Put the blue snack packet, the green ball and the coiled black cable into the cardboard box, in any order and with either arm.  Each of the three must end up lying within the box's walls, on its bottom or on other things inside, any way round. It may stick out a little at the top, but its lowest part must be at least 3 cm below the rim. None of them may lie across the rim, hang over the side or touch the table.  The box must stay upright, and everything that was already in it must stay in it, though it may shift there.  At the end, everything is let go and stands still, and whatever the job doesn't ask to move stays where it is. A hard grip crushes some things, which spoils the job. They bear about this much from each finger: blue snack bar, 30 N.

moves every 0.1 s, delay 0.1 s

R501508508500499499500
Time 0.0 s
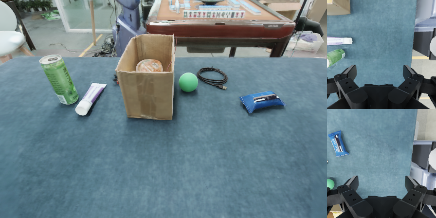C543 R556514295502600499498499400085e553431177 L432515300498600501495501400085e429431181

R502516516500498497500
R504534532501495494500
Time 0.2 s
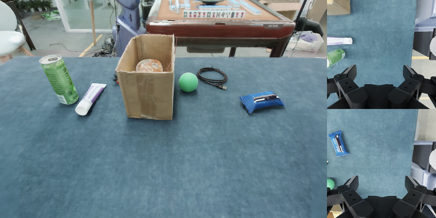C543 R556516297503600500499500400085e553430179 L432515300498600501495501400085e429431181

R506544543501494492500
R507550550502494492500
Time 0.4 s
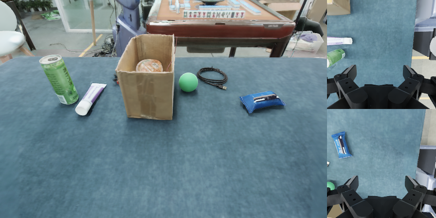C543 R557523303507600500503500400085e553426188 L432515300498600501495501400085e429431181

R508550551501494492500
R507549550502493491500
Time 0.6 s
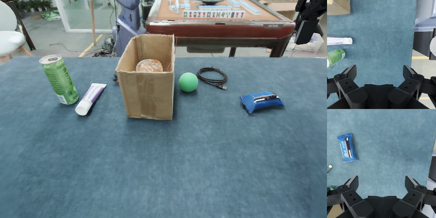C543 R559534313513599501508500400085e552423203 L432515300498600501495501400085e429431181

R507549549502493491500
R507549550502493491500
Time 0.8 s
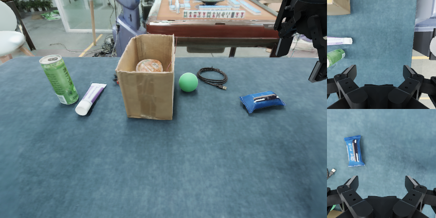C543 R561544323519598503513501401085e553423219 L432515300498600501495501400085e429431181

R508549550501494491500
R507543545502495492500
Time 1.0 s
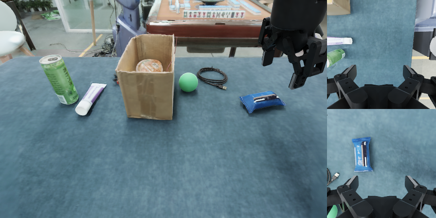C543 R562555333524597505518500402085e554426234 L432515300498600501495501400085e429431181

R505537540502495493500
R505524527501496495500
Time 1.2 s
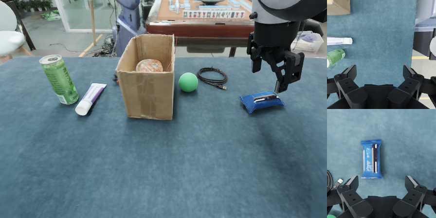C543 R564564341529595507522500403085e555430247 L432515300498600501495501400085e429431181

R503516519501498496500
R501507509
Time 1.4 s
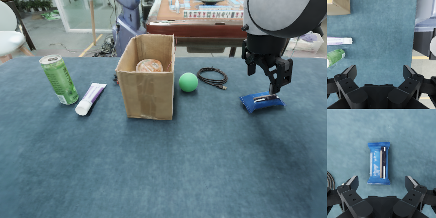C543 R565568346532594508525500403085e556433253 L432515300498600501495501400085e429431181

R501502503
hold
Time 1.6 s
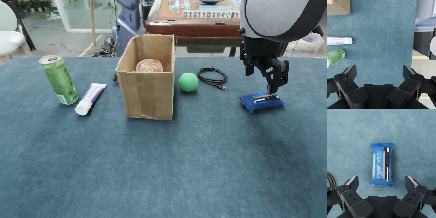C543 R565569348533594508525500403085e556434255 L432515300498600501495501400085e429431181

hold
R505506502500500500495
R511512503500501500495
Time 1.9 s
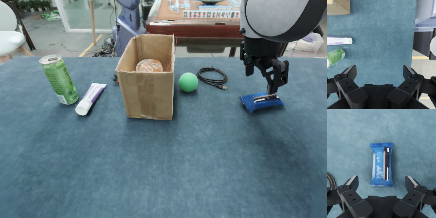C543 R565570348533594508525500403084e556435255 L432515300498600501495501400085e429431181

R518525506
R521533508
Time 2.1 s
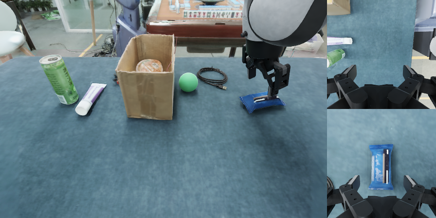C543 R568572348533594508524500403080e556436257 L432515300498600501495501400085e429431181

R516532507
R511527505
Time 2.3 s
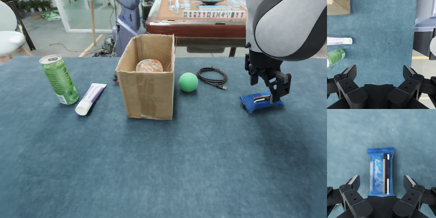C543 R572580349533594508524500403080e558439262 L432515300498600501495501400085e429431181

R505517503
R505514503
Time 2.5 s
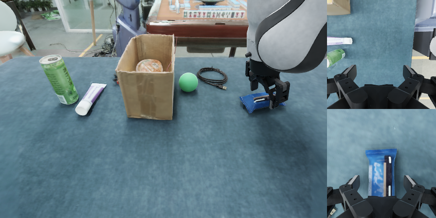C543 R574584350533594508524500403080e559442265 L432515300498600501495501400085e429431181

R503508502500501500479
R502504502500501500479
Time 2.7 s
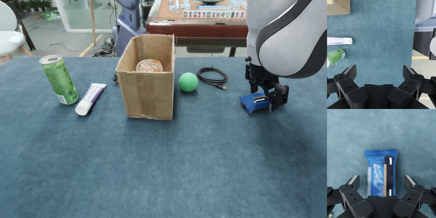C543 R575587350533594508524500403078e559444267 L432515300498600501495501400085e429431181

R500501501500500500482
R500501500500500500490
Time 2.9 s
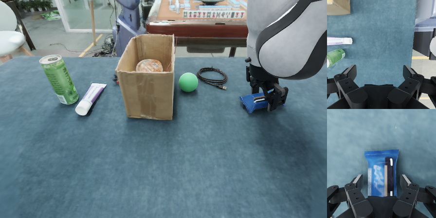C543 R575587350533594508523500403064e559444267 L432515300498600501495501400085e429431181

hold
hold
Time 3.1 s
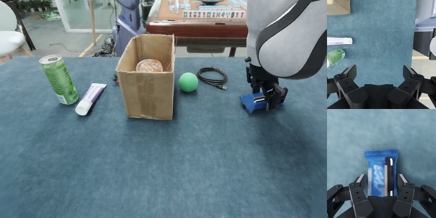C543 R575587350533594508523500403059e559444267 L432515300498600501495501400085e429431181

R500491499499501501500
R500481499499502503500
R494460500499503506500
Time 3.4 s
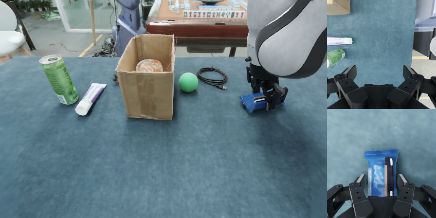C543 R575586350532594507522500403058e559443266 L432515300498600501495501400085e429431181

R490447501499504508500
R475447502498504510500
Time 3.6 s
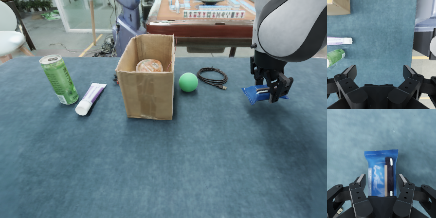C543 R574577351528596507520501402058e560439261 L432515300498600501495501400085e429431181

R465454505498504510500
R451463509498505510500
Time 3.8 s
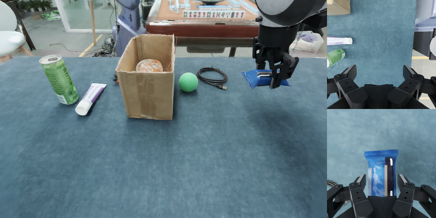C543 R569566352522597505516502401058e559435255 L432515300498600501495501400085e429431181

R447465511498505510500
R444465511498505511500
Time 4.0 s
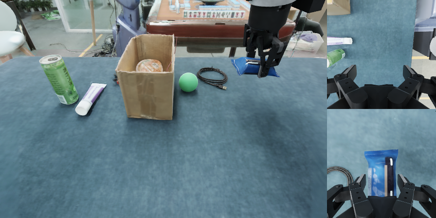C543 R558559354515599504512502401058e558433253 L432515300498600501495501400085e429431181

R445465511498505511500
R445467511498505511500
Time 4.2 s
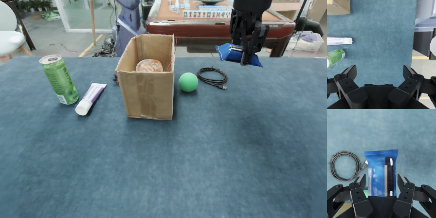C543 R546552357507600503508502400058e556433252 L432515300498600501495501400085e429431181

R442469512498505511500
R439478513499505510500
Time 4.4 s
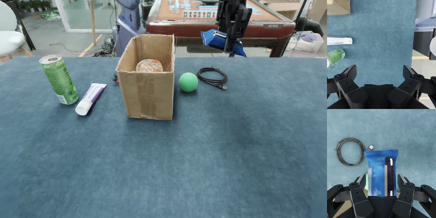C543 R538547359501600502505502400058e554433252 L432515300498600501495501400085e429431181

R438485514499505510500
R437493514498505510500
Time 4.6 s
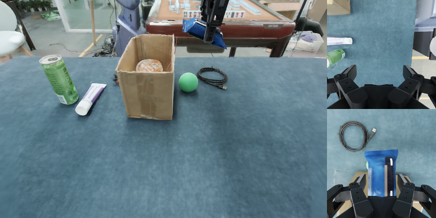C543 R522541363492600502501502400058e552434254 L432515300498600501495501400085e429431181

R437496514498505511500
R446497513499505509500
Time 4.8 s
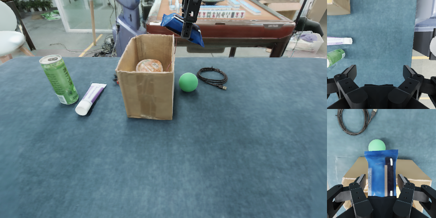C543 R509540366485599502497501400058e551436257 L432515300498600501495501400085e429431181

R454499511499504508500
R469498508499503505500
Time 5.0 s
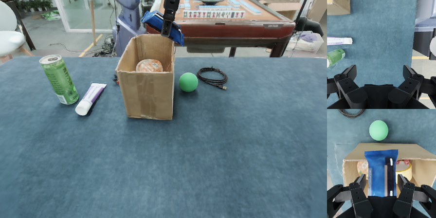C543 R498540369479598502493500400058e549439261 L432515300498600501495501400085e429431181

R478498507500502504500
R491498503
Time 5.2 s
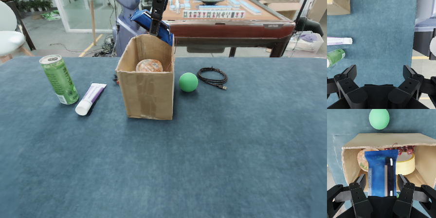C543 R492540371475597502491500400058e548441263 L432515300498600501495501400085e429431181

R496498501
hold
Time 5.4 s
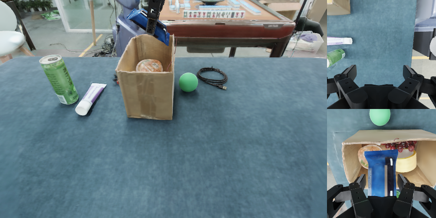C543 R491540371474597502491500400058e548441264 L432515300498600501495501400085e429431181

hold
R497508501500499500500
R495517502
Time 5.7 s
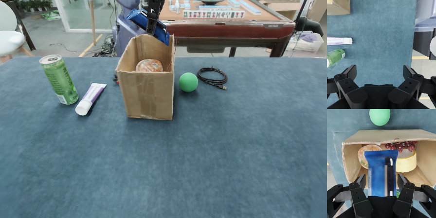C543 R491540371474597502491500400058e548441264 L432515300498600501495501400085e429431181

R496535502
R499545502
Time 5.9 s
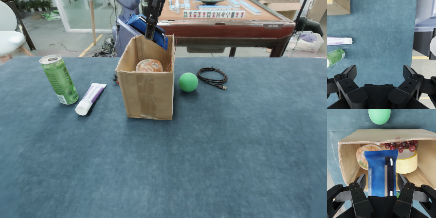C543 R490545371474597501492499400058e547443266 L432515300498600501495501400085e429431181

R501548501
R500545501
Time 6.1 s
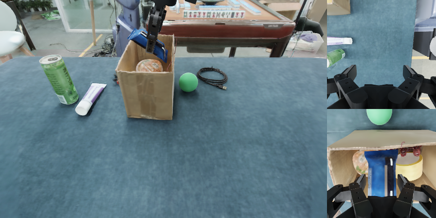C543 R490555371474597501492499400058e547446270 L432515300498600501495501400085e429431181

R499531502
R500522501
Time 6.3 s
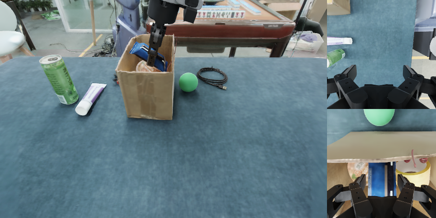C543 R490564371474597501491499400058e546450273 L432515300498600501495501400085e429431181

R500507501
hold
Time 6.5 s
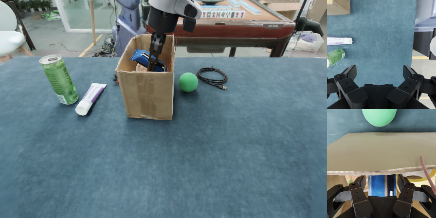C543 R490568371474597502491499400058e546451274 L432515300498600501495501400085e429431181

R500498501
hold
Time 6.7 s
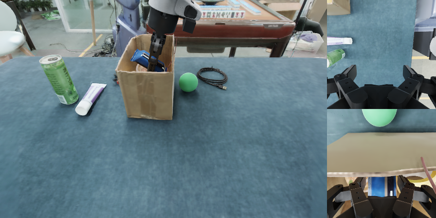C543 R490568371474597502492500400058e546451274 L432515300498600501495501400085e429431181

hold
R500503500
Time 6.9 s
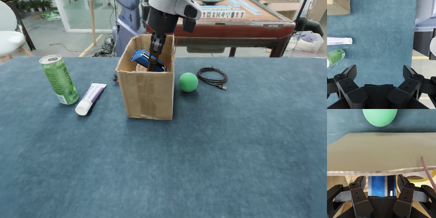C543 R490567371474597502492500400058e546451274 L432515300498600501495501400085e429431181

R500506500
R500507500
R500507501
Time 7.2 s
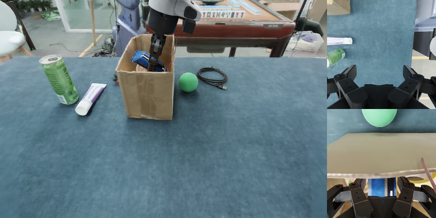C543 R490569371474597502492500400058e546452275 L432515300498600501495501400085e429431181

R500506501
R500506501
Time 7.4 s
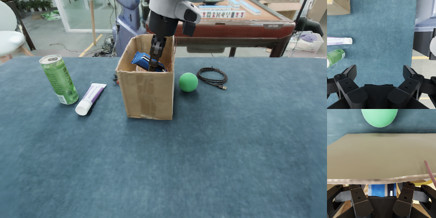C543 R490570371474597502492500400058e546452275 L432515300498600501495501400085e429431181

R499507501
R499507501
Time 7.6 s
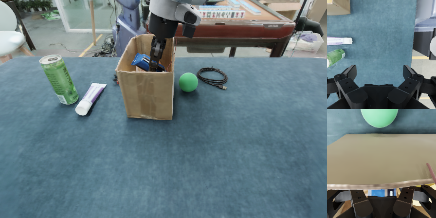C543 R490571371474597502492500400058e546453275 L432515300498600501495501400085e429431181

R499507500
R500504501
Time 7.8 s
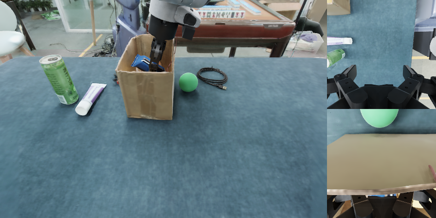C543 R490572371474597502492500400058e546453276 L432515300498600501495501400085e429431181

hold
hold
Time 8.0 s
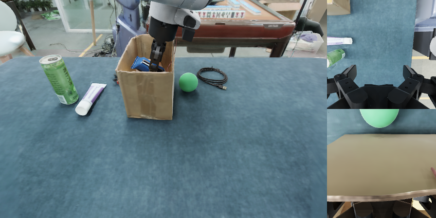C543 R490573371474597502492500400058e546454276 L432515300498600501495501400085e429431181

hold
hold
R500500500500499500512
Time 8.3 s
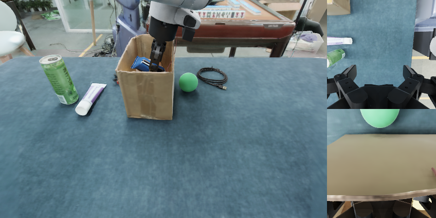C543 R490573371474597502492500400058e546454276 L432515300498600501495501400085e429431181

R500499500500499500512
R500499500500500500509
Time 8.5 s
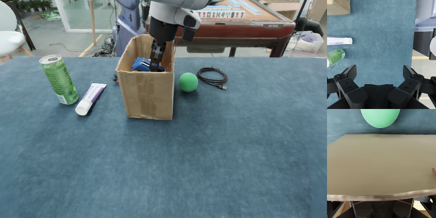C543 R490573371474597502492500400065e546454276 L432515300498600501495501400085e429431181

hold
R500490500
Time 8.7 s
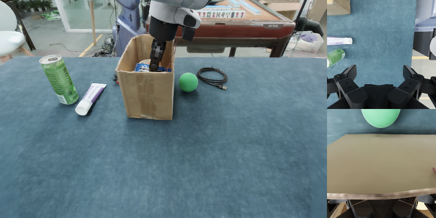C543 R490573372474597502492500400070e546454276 L432515300498600501495501400085e429431181

R500481500
R500461499
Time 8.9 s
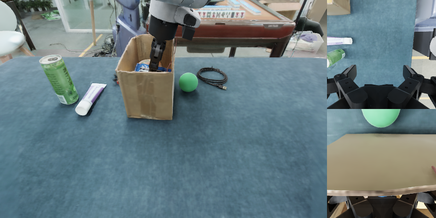C543 R490571372474597502492500400070e546453275 L432515300498600501495501400085e429431181

R500449498
R503448498499500499500
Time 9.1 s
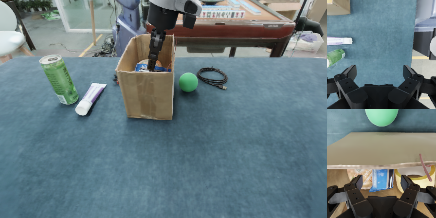C543 R490562372475597502492500400070e546449272 L432515300498600501495501400085e429431181

R505455499499500498500
R514471500499500497515
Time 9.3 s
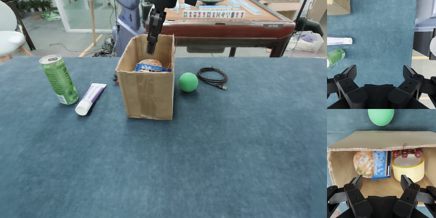C543 R490551372476597502492500400070e546445268 L432515300498600501495501400085e429431181

R522479500500500497515
R539490499500500496512
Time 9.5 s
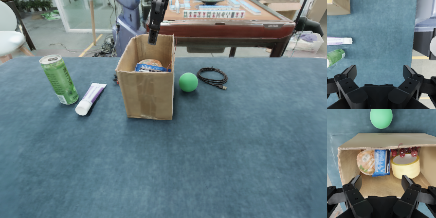C543 R493546372477597501492500400077e547443266 L432515300498600501495501400085e429431181

R549495499500500495500
R550504498499500495500
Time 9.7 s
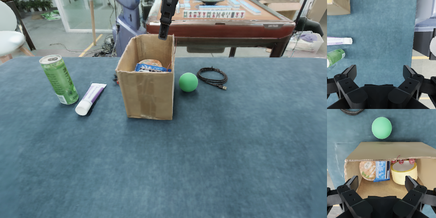C543 R502544371480598501492500400085e549441264 L432515300498600501495501400085e429431181

R543507499500499496500
R529517498
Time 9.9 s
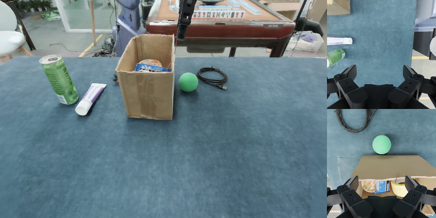C543 R512545371484599501492499400085e551440263 L432515300498600501495501400085e429431181

R522524499500500498500
R510533499
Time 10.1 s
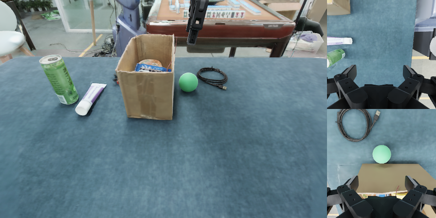C543 R518548370485599500492499400085e552440263 L432515300498600501495501400085e429431181

R504537502
R499530501
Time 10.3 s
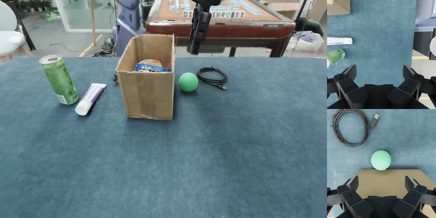C543 R520555370486599500492498400085e552442265 L432515300498600501495501400085e429431181

R500521501
R500506501
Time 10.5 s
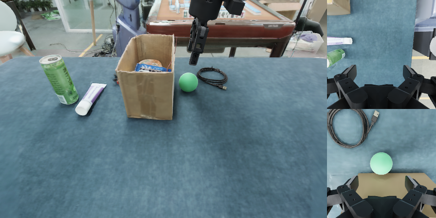C543 R519562370486599500492499400085e552444268 L432515300498600501495501400085e429431181

hold
hold
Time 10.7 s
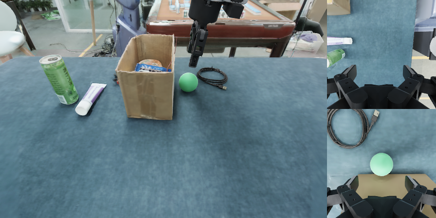C543 R520563370486599500492499400085e552445268 L432515300498600501495501400085e429431181

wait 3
R501508499
R502517499
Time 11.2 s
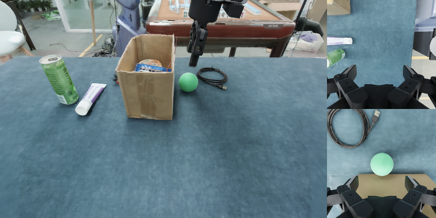C543 R520563370486599500492499400085e552445268 L432515300498600501495501400085e429431181

R503532500
R502540501501500500500
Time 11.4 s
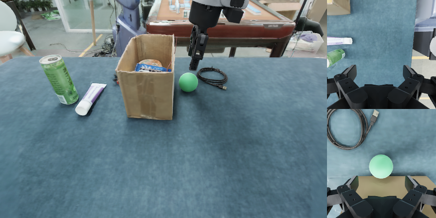C543 R520567370486599500492499400085e552446270 L432515300498600501495501400085e429431181

R499536501
R497528501
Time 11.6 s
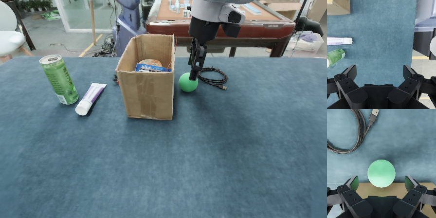C543 R521575370486599500492499400085e552449273 L432515300498600501495501400085e429431181

R496518501500500500460
R498515502500500500460
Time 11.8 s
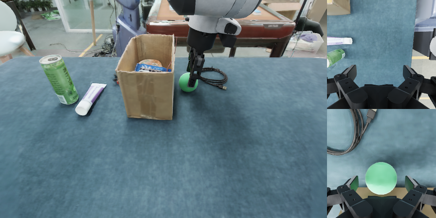C543 R520580370486599501493500400083e552452275 L432515300498600501495501400085e429431181

R499509502500500500460
R500503502500500500460
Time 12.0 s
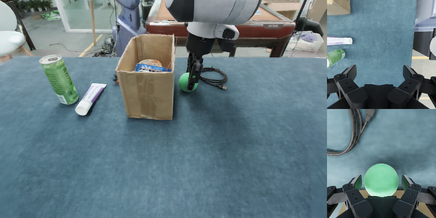C543 R519583370486599501493500400069e552453276 L432515300498600501495501400085e429431181

R500499501500500500460
R500500500500500500460
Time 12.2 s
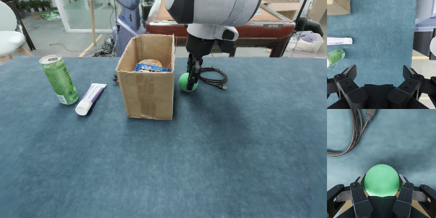C543 R520583370486599501493500400055e552454277 L432515300498600501495501400085e429431181

R500501500500500500460
R500501500500500500460
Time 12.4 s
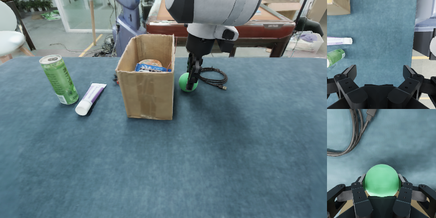C543 R520583370486599501493500400053e552454277 L432515300498600501495501400085e429431181

R499490500500501500460
R499479499
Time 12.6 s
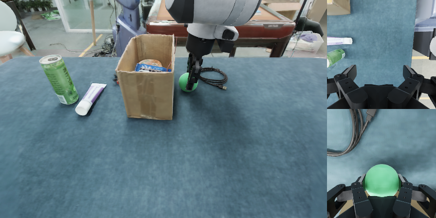C543 R520583370486599501493500400053e552453276 L432515300498600501495501400085e429431181

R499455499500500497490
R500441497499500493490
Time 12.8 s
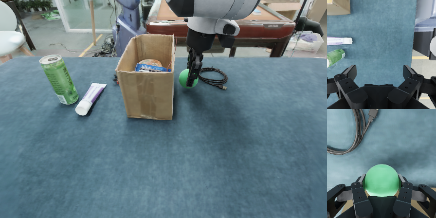C543 R519578370487599501492500400051e551451274 L432515300498600501495501400085e429431181

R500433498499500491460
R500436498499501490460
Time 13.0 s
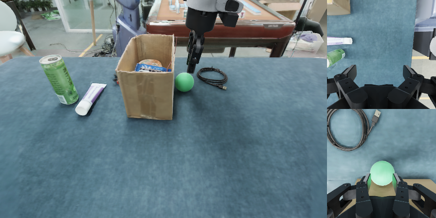C543 R519564370492600501493500400036e550445269 L432515300498600501495501400085e429431181

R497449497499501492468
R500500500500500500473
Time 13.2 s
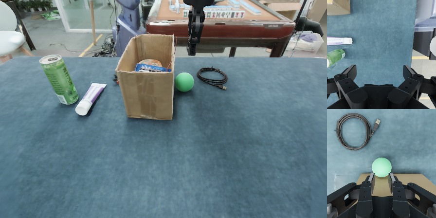C543 R519552370499600500492500400022e548441264 L432515300498600501495501400085e429431181

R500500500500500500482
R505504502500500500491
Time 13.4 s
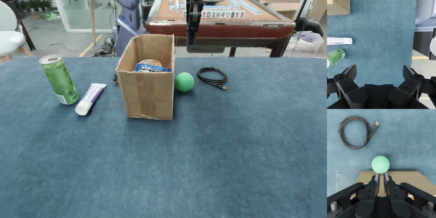C543 R518551369499600500492500400005e547440263 L432515300498600501495501400085e429431181

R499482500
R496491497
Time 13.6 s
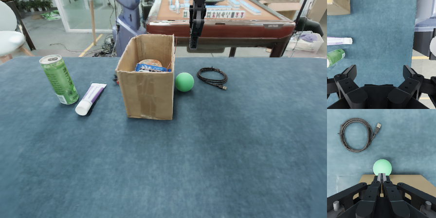C543 R519549370500600501493501400001e548441263 L432515300498600501495501400085e429431181

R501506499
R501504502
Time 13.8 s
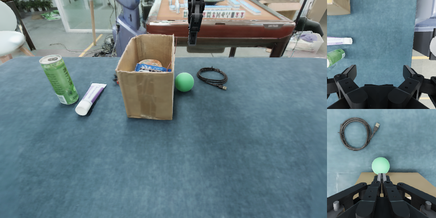C543 R519549370500600500492500400001e547440263 L432515300498600501495501400085e429431181

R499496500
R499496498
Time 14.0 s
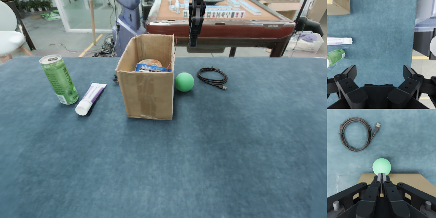C543 R519549370500600500492500400001e548440263 L432515300498600501495501400085e429431181

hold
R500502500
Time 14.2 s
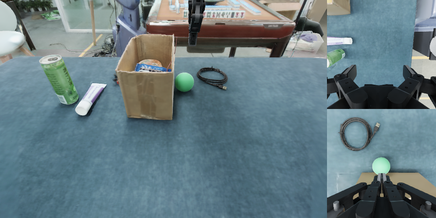C543 R519549370500600500492500400001e548440263 L432515300498600501495501400085e429431181

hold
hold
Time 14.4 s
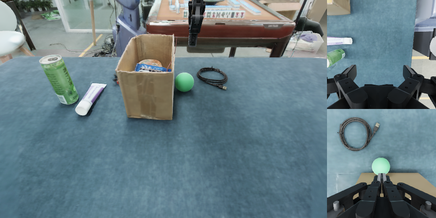C543 R519549370500600500492500400001e548440263 L432515300498600501495501400085e429431181

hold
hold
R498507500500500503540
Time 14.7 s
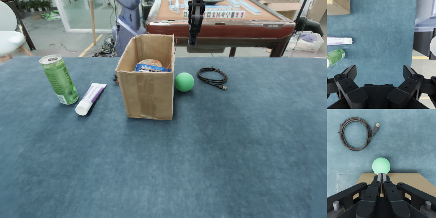C543 R519549370500600500492500400001e548440263 L432515300498600501495501400085e429431181

R497513500500500507540
R495523499500500511540
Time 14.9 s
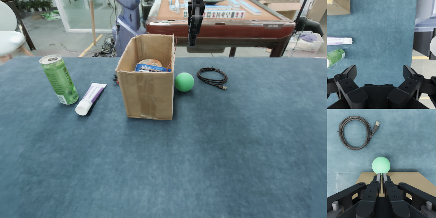C543 R518550370497600500492500400008e548441263 L432515300498600501495501400085e429431181

R495527499500501513540
R494522499501500511540
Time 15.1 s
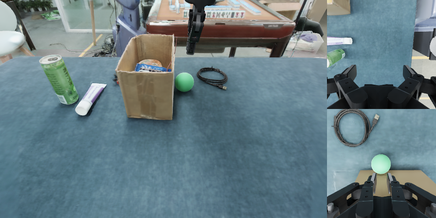C543 R518555370489599500492499400024e550442265 L432515300498600501495501400085e429431181

R495515499501500508540
R497504499500500504540
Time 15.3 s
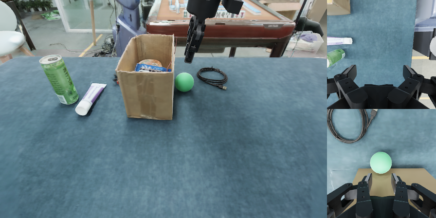C543 R517560370482598501492499400041e551443266 L432515300498600501495501400085e429431181

R498500499500500502540
R500499500500500500532
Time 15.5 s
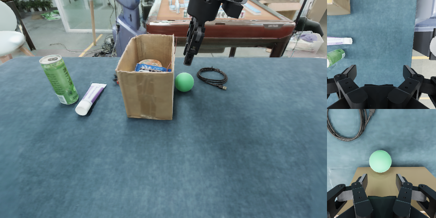C543 R516561370479598501492499400057e552443267 L432515300498600501495501400085e429431181

R499500499500500500524
R499500499500500500516
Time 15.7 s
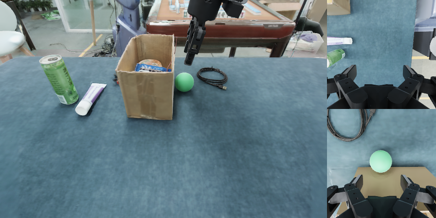C543 R516560370479598501492499400073e552443267 L432515300498600501495501400085e429431181

R500500499500500500508
hold
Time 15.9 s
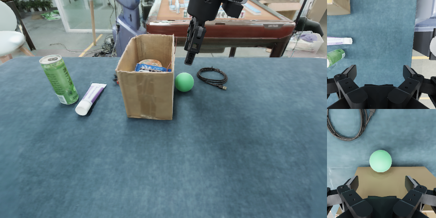C543 R516560370479598501492499400085e552443267 L432515300498600501495501400085e429431181

hold
R502508500
R503517501
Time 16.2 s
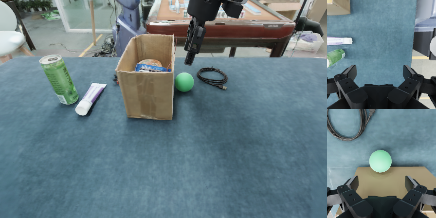C543 R516561369479598501492499400085e552443267 L432515300498600501495501400085e429431181

R504534502
R503544504
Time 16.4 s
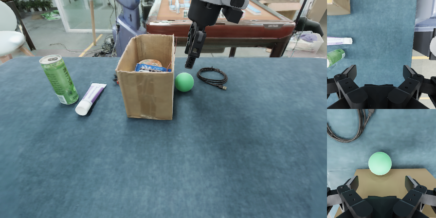C543 R517565369479598501491499400085e552445269 L432515300498600501495501400085e429431181

R500541504
R496532503
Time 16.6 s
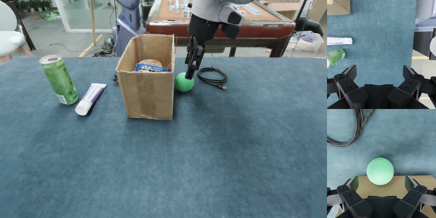C543 R517574369479598501491499400085e553449272 L432515300498600501495501400085e429431181

R495520502501499499460
R497516501501499499460
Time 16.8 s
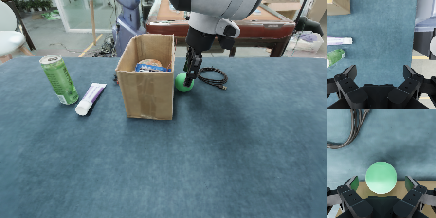C543 R516580370479598501492499400083e552452275 L432515300498600501495501400085e429431181

R499510502500500499460
R500503502500500500460
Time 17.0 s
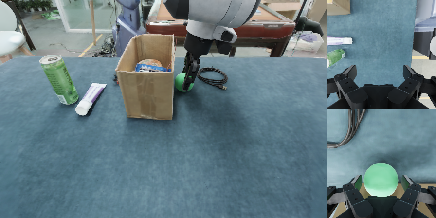C543 R516583370479598501492500400069e552453276 L432515300498600501495501400085e429431181

R500499502500500500460
R501500500500500500460
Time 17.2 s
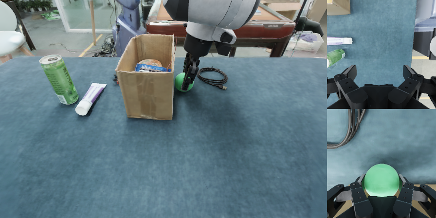C543 R516583370479598502492500400055e552454277 L432515300498600501495501400085e429431181

R501501499500500500460
R500500500500500500460
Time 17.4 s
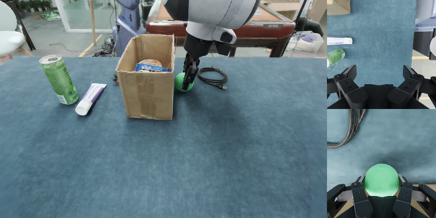C543 R516583370479598502492500400053e552454277 L432515300498600501495501400085e429431181

R500489500500500500460
R500478500
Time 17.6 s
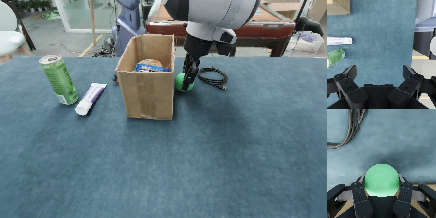C543 R516583370479598502492500400053e552453276 L432515300498600501495501400085e429431181

R500455499499500495490
R500442498499500491490
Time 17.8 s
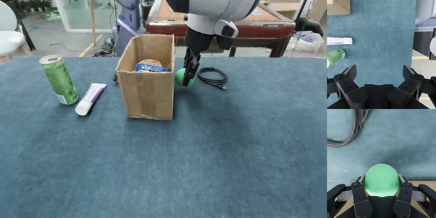C543 R516577371480598502492500400053e551451274 L432515300498600501495501400085e429431181

R500433499499500487490
R500434499499500487490
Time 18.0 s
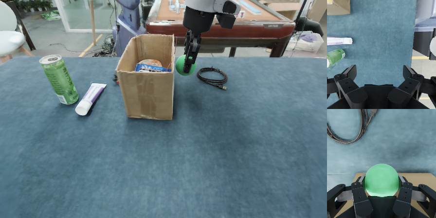C543 R516564370487599501492500400053e549445269 L432515300498600501495501400085e429431181

R501446498499500488490
R496454497499500490490
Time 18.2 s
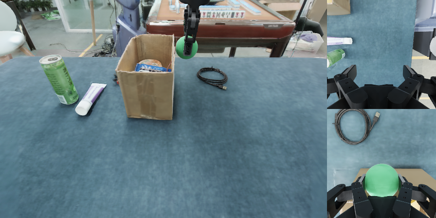C543 R516551370496600500493500400053e547441264 L432515300498600501495501400085e429431181

R486470490499501492490
R477478485500501492490
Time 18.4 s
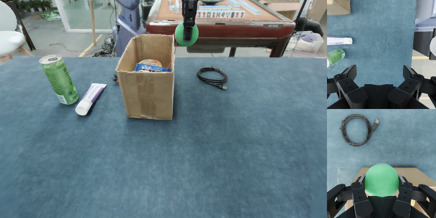C543 R514542369502600499493500400053e545439261 L432515300498600501495501400085e429431181

R467491476500500491490
R461498472500500490490
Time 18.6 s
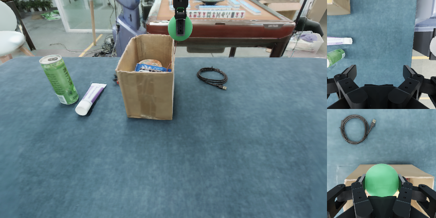C543 R508538366507600499492500400053e542438259 L432515300498600501495501400085e429431181

R466508476500500492490
R476514484500500494490
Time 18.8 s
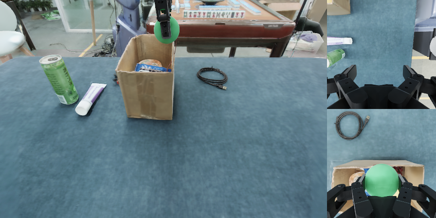C543 R499539360514599499493500400053e539438258 L432515300498600501495501400085e429431181

R492528494500501497490
R497537499
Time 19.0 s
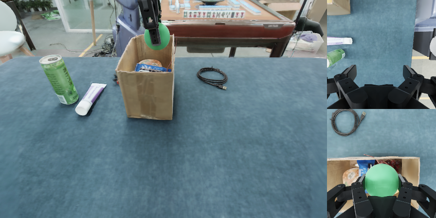C543 R495542357517599498492499400053e537439258 L432515300498600501495501400085e429431181

R500544502
R502544502
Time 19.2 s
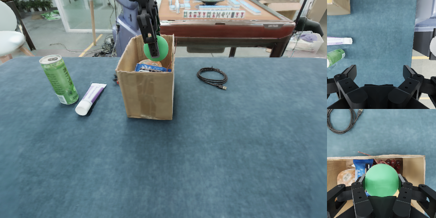C543 R495551356517598498492499400053e536441261 L432515300498600501495501400085e429431181

R502532502
R502522502
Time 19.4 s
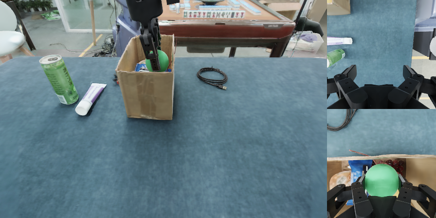C543 R495559357517598498492499400053e535443263 L432515300498600501495501400085e429431181

R501508502
R500502501
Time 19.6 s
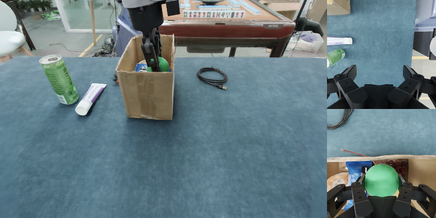C543 R495563357517598498492499400053e535445265 L432515300498600501495501400085e429431181

hold
hold
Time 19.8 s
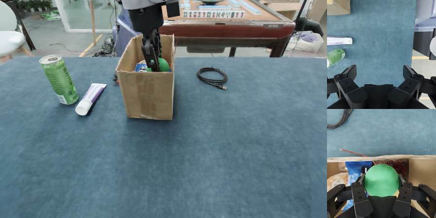C543 R495563357517598498492500400053e534445265 L432515300498600501495501400085e429431181

hold
R500503501
R500506500
R500507500
R500507501
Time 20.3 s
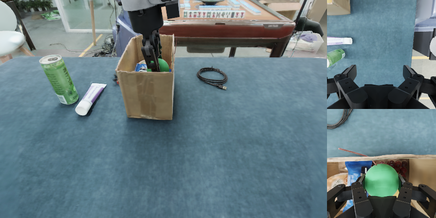C543 R495564357518598498492500400053e534445265 L432515300498600501495501400085e429431181

R500506501
R500506501
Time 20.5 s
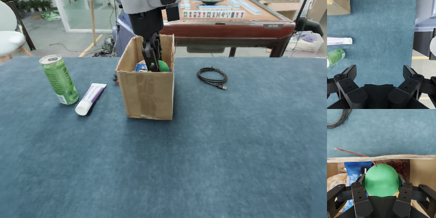C543 R495565357518598498492500400053e534446266 L432515300498600501495501400085e429431181

R500507501
R499507500
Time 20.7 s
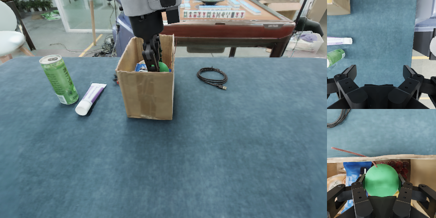C543 R495567357518598498492500400053e534446266 L432515300498600501495501400085e429431181

R499507500
R500507500
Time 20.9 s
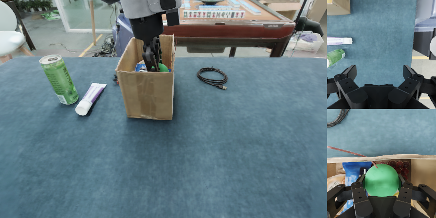C543 R495568357518598498492500400053e534447267 L432515300498600501495501400085e429431181

R500507501
R500506501
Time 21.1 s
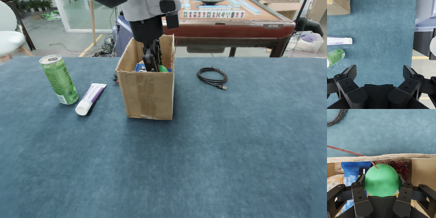C543 R495569357518598498492500400053e533447267 L432515300498600501495501400085e429431181

R499507501
R500507501
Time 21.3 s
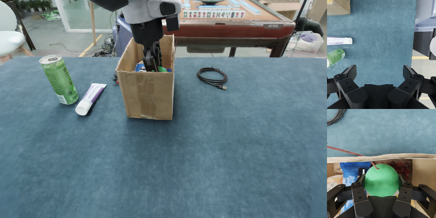C543 R495570357518598498492500400053e533448268 L432515300498600501495501400085e429431181

R500507501
R500509501
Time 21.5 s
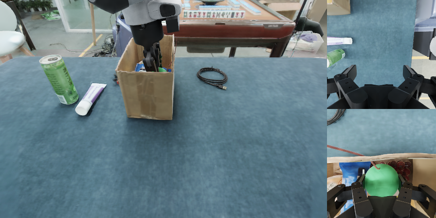C543 R495571357518598498492500400053e533448268 L432515300498600501495501400085e429431181

R500500500
hold
hold
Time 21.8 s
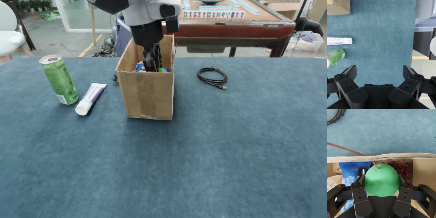C543 R495571357518598498492500400053e533448268 L432515300498600501495501400085e429431181

hold
R500501499500500500523
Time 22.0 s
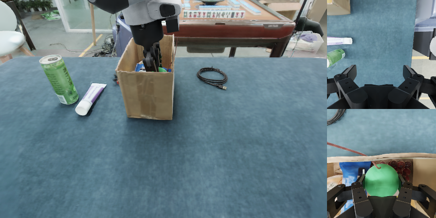C543 R495571357518598498492500400053e533448268 L432515300498600501495501400085e429431181

R500500500500500500523
R500500500500500500523
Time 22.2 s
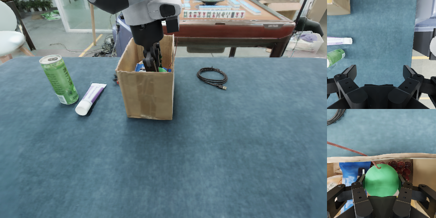C543 R495571357518598498492500400056e533448268 L432515300498600501495501400085e429431181

R500499500500500500517
R500489500500500500509
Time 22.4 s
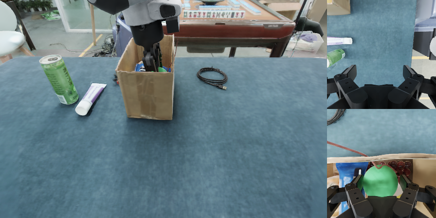C543 R495571357518598498492500400071e533448268 L432515300498600501495501400085e429431181

R500479500
R500459499
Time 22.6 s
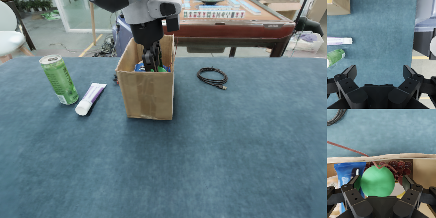C543 R496569357518598499492500400076e534447267 L432515300498600501495501400085e429431181

R499448499
R504451501499494499500
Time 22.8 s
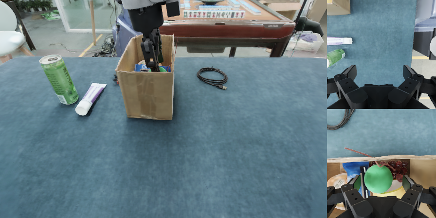C543 R495560357518598499492501400076e534444264 L432515300498600501495501400085e429431181

R509461502500489498500
R521479507500488497509
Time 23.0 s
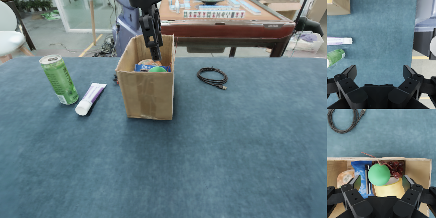C543 R496549358519598500498501400076e536440260 L432515300498600501495501400085e429431181

R530485510501488497509
R546495516501485497506
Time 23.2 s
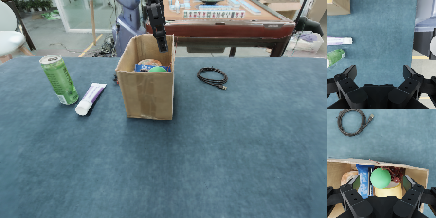C543 R501545359521598502507501400082e537439258 L432515300498600501495501400085e429431181

R555502520501482496500
R558517521501481496500
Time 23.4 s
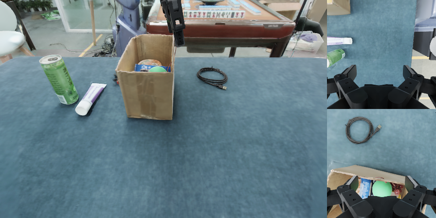C543 R511544362523597505518501402085e540437257 L432515300498600501495501400085e429431181

R554526521502480496500
R547537519502479496500
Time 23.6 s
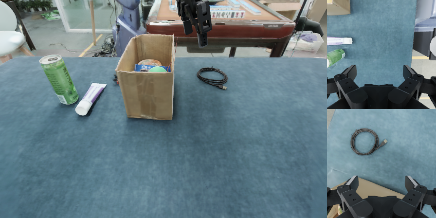C543 R523548366525596509532501405085e543437258 L432515300498600501495501400085e429431181

R545543517502480496500
R536539515501483497500
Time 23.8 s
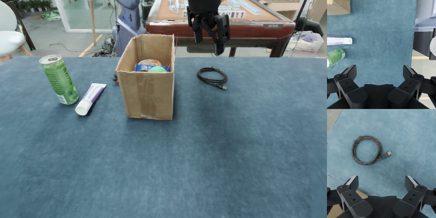C543 R533556370526595514546501411085e546439261 L432515300498600501495501400085e429431181

R530533513502486497500
R520520509501490497500
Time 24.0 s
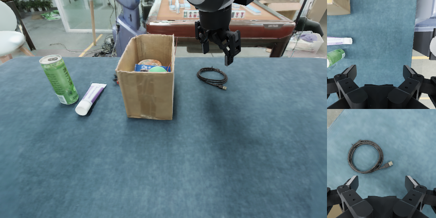C543 R541564372526595518556500417085e548442264 L432515300498600501495501400085e429431181

R514514506501493498500
R506506503500496499500
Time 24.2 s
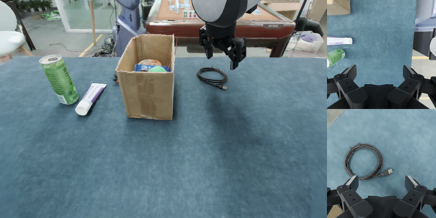C543 R545568374527594520562500421085e549443266 L432515300498600501495501400085e429431181

R502501502
hold
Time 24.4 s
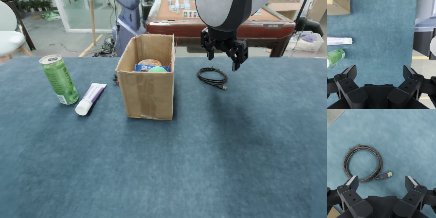C543 R546569374527594521563500423085e549444267 L432515300498600501495501400085e429431181

hold
hold
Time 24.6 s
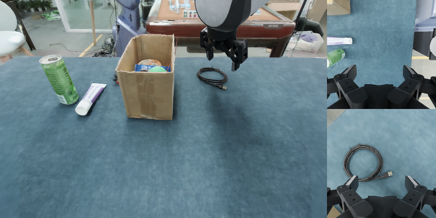C543 R546569374527594521564500423085e549444267 L432515300498600501495501400085e429431181

hold
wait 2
R504506504500500500460
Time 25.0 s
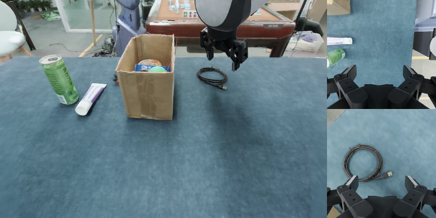C543 R546569374527594521563499423085e549444267 L432515300498600501495501400085e429431181

R508513508500500500460
R513526514500500501460
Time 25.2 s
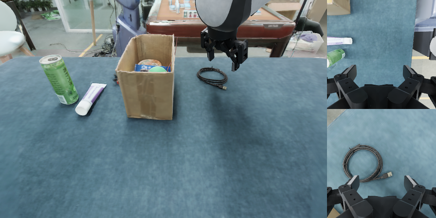C543 R547570375527594521563499423077e549445268 L432515300498600501495501400085e429431181

R514533518500500501467
R512532515501500500476
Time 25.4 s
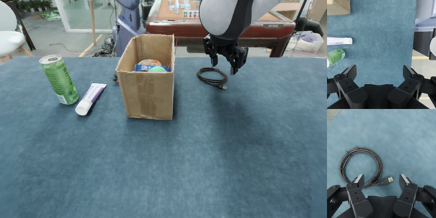C543 R550575377526594521563499422060e550448272 L432515300498600501495501400085e429431181

R508526511501500500484
R503518505501500500460
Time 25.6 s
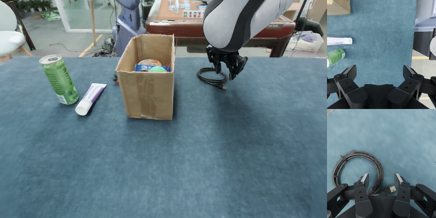C543 R552582380526594521563500422044e551453276 L432515300498600501495501400085e429431181

R504514504500500500460
R502508504500500500461
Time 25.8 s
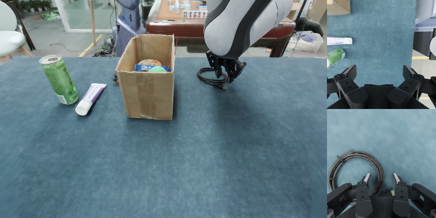C543 R553585380526594521563500422034e551455278 L432515300498600501495501400085e429431181

R500503502500500500470
R499500501500500500479
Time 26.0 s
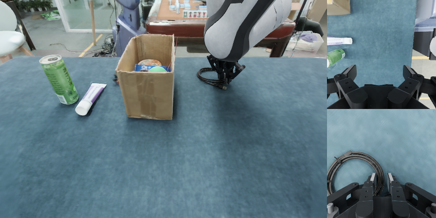C543 R554587381526594521563500422017e551456279 L432515300498600501495501400085e429431181

R500500500500500500487
R500500500500500500491
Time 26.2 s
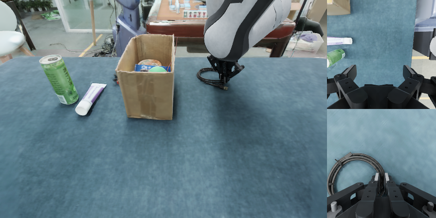C543 R553587381526594521563500422009e551456279 L432515300498600501495501400085e429431181

R500500500500500500492
R499489500500502502492
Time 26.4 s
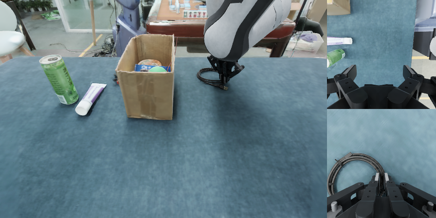C543 R554587381526594521563500422008e551456279 L432515300498600501495501400085e429431181

R499479500499504504492
R495457497497508507492
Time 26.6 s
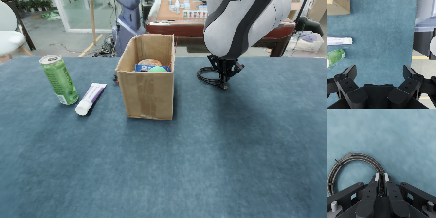C543 R553585381525595521561501421008e551455278 L432515300498600501495501400085e429431181

R492444494496511509492
R479438491495513511493
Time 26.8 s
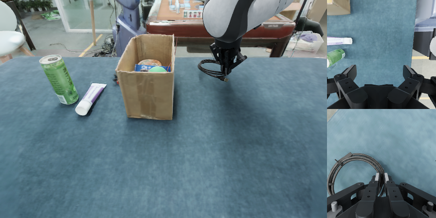C543 R552575381521596518555503417008e553451274 L432515300498600501495501400085e429431181

R470442487495514512493
R461450485495514512493
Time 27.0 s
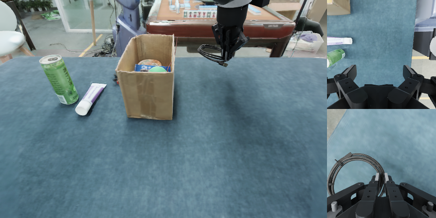C543 R547562379515598513546505411008e554445268 L432515300498600501495501400085e429431181

R460451485495514512493
R455456482495514512493
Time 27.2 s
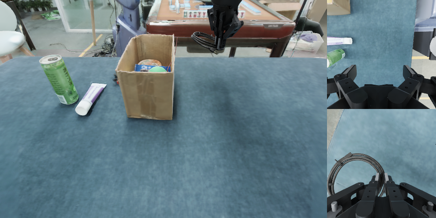C543 R539551377507599509536506407008e553441264 L432515300498600501495501400085e429431181

R450461481495514512493
R443475479496514511493
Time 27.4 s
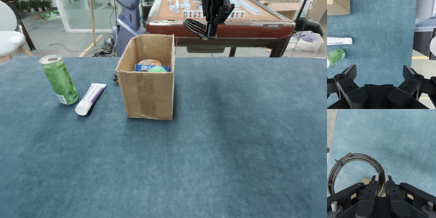C543 R529542374499600506525506403008e552438260 L432515300498600501495501400085e429431181

R440484479496514511493
R439495478496514511493
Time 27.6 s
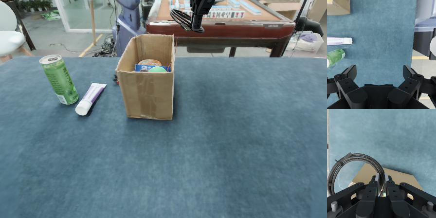C543 R517537370492600504515505401008e550436258 L432515300498600501495501400085e429431181

R441499478496513511493
R451503482497511510493
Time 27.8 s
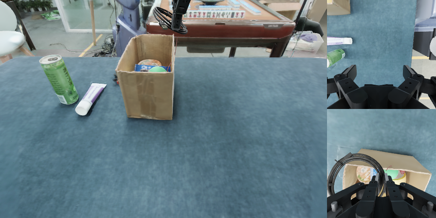C543 R504536366484599502504503400008e548436256 L432515300498600501495501400085e429431181

R459505486498510508493
R477514492499506505493
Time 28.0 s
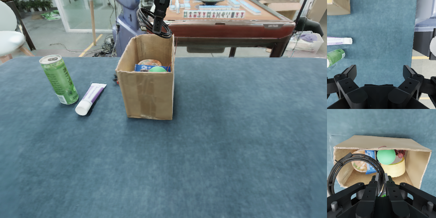C543 R493537362477597501496501400008e546435256 L432515300498600501495501400085e429431181

R485522495500503502493
R497535500
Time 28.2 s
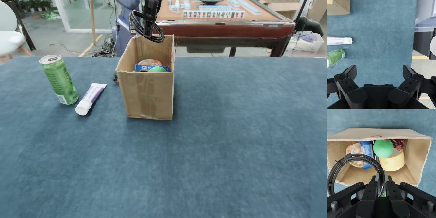C543 R489540361475597502493500400008e545436256 L432515300498600501495501400085e429431181

R504540503
R507533504
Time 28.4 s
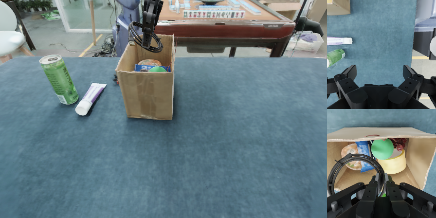C543 R488547360474597502492500400008e545438259 L432515300498600501495501400085e429431181

R505522503
R501507501
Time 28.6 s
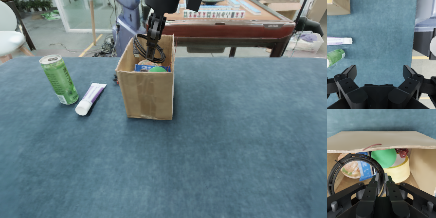C543 R490554361474597502492500400008e545440262 L432515300498600501495501400085e429431181

hold
hold
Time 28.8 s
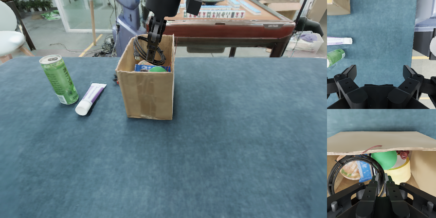C543 R490555361474597502492500400008e545440262 L432515300498600501495501400085e429431181

hold
R500503501
R500506501
R500508501
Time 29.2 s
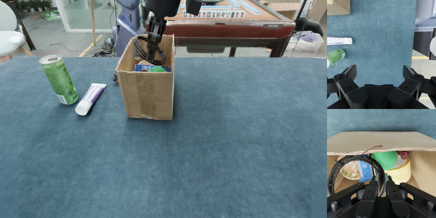C543 R490555361474597502492500400008e545440263 L432515300498600501495501400085e429431181

R500508500
R500507500
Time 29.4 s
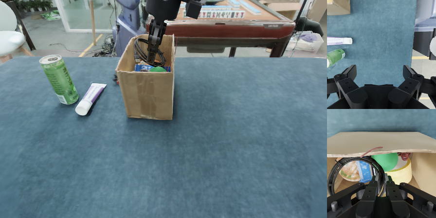C543 R490557361474597502492500400008e545441263 L432515300498600501495501400085e429431181

R500507500
R500509500
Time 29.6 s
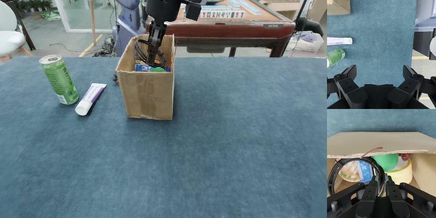C543 R490558361474597502492500400008e545441264 L432515300498600501495501400085e429431181

R500500500
R500500500
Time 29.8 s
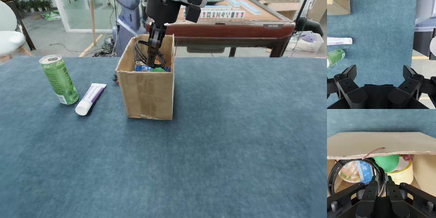C543 R490559362474597503492501400008e545441264 L432515300498600501495501400085e429431181

hold
hold
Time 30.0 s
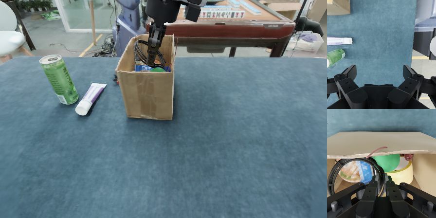C543 R490558362474597503492500400008e545441264 L432515300498600501495501400085e429431181

R500501500500500500527
R500500500500500500527
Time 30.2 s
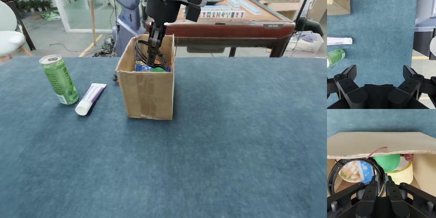C543 R490558362474597503492500400008e545441264 L432515300498600501495501400085e429431181

R500500500500500500525
R500499500500500500517
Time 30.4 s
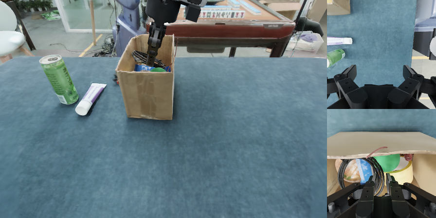C543 R490558362474597502492500400021e545441264 L432515300498600501495501400085e429431181

R500490500500500500540
R500481500500500500540
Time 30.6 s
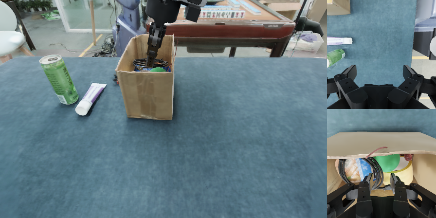C543 R490558362474597503492501400034e545441264 L432515300498600501495501400085e429431181

R500462499500500500540
R500451499500500500540
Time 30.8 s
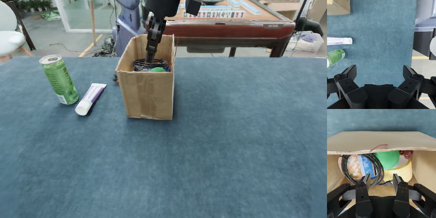C543 R489553362474597503492501400046e545440262 L432515300498600501495501400085e429431181

R500451499499500500535
R501458498499500501527
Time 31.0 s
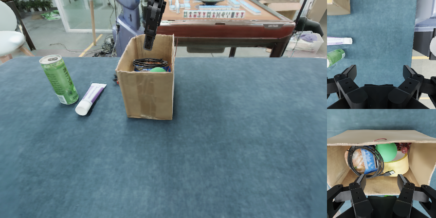C543 R489543362475597503492501400062e545437258 L432515300498600501495501400085e429431181

R500474499499500501519
R500481499500500501510
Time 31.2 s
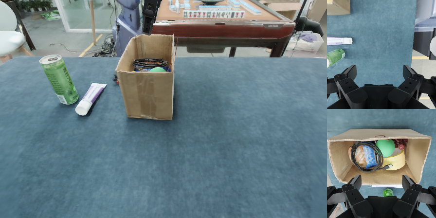C543 R490535362474597503492501400079e546435255 L432515300498600501495501400085e429431181

R499491499
R499497500
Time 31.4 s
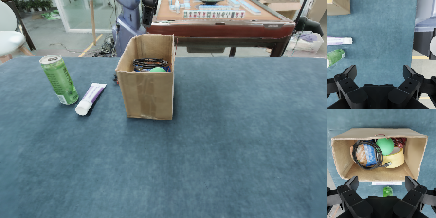C543 R490532362474597503492501400085e546434254 L432515300498600501495501400085e429431181

hold
hold
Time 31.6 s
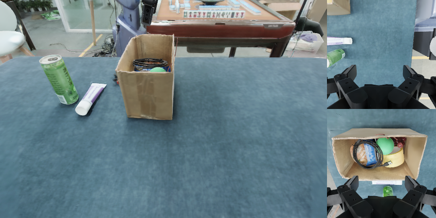C543 R490532362474597503492501400085e546434253 L432515300498600501495501400085e429431181

hold
hold
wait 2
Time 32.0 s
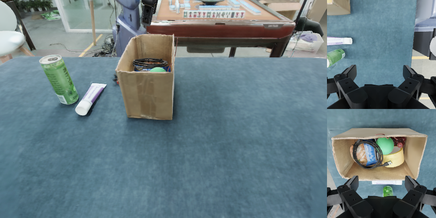C543 R490532362474597503492501400085e546434254 L432515300498600501495501400085e429431181

hold
hold
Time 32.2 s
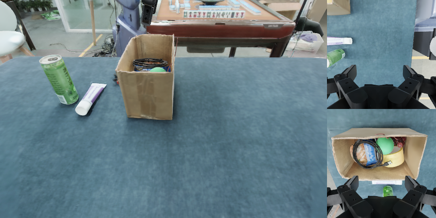C543 R489532362474596503492501400085e546434254 L432515300498600501495501400085e429431181

hold
hold
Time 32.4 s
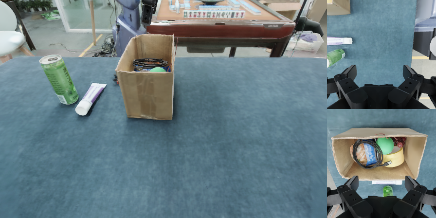C543 R489532362474596503492501400085e546434254 L432515300498600501495501400085e429431181

hold
hold
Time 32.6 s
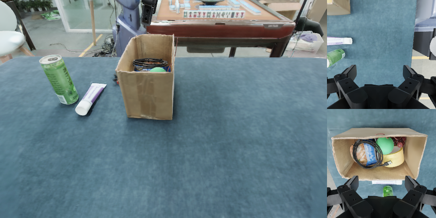C543 R489532362474596503492501400085e546434254 L432515300498600501495501400085e429431181

hold
hold
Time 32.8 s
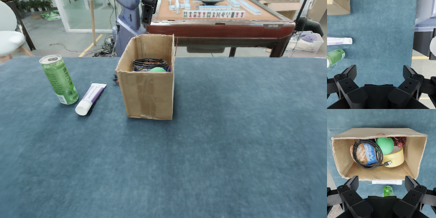C543 R489532362474596503492501400085e546434254 L432515300498600501495501400085e429431181

done
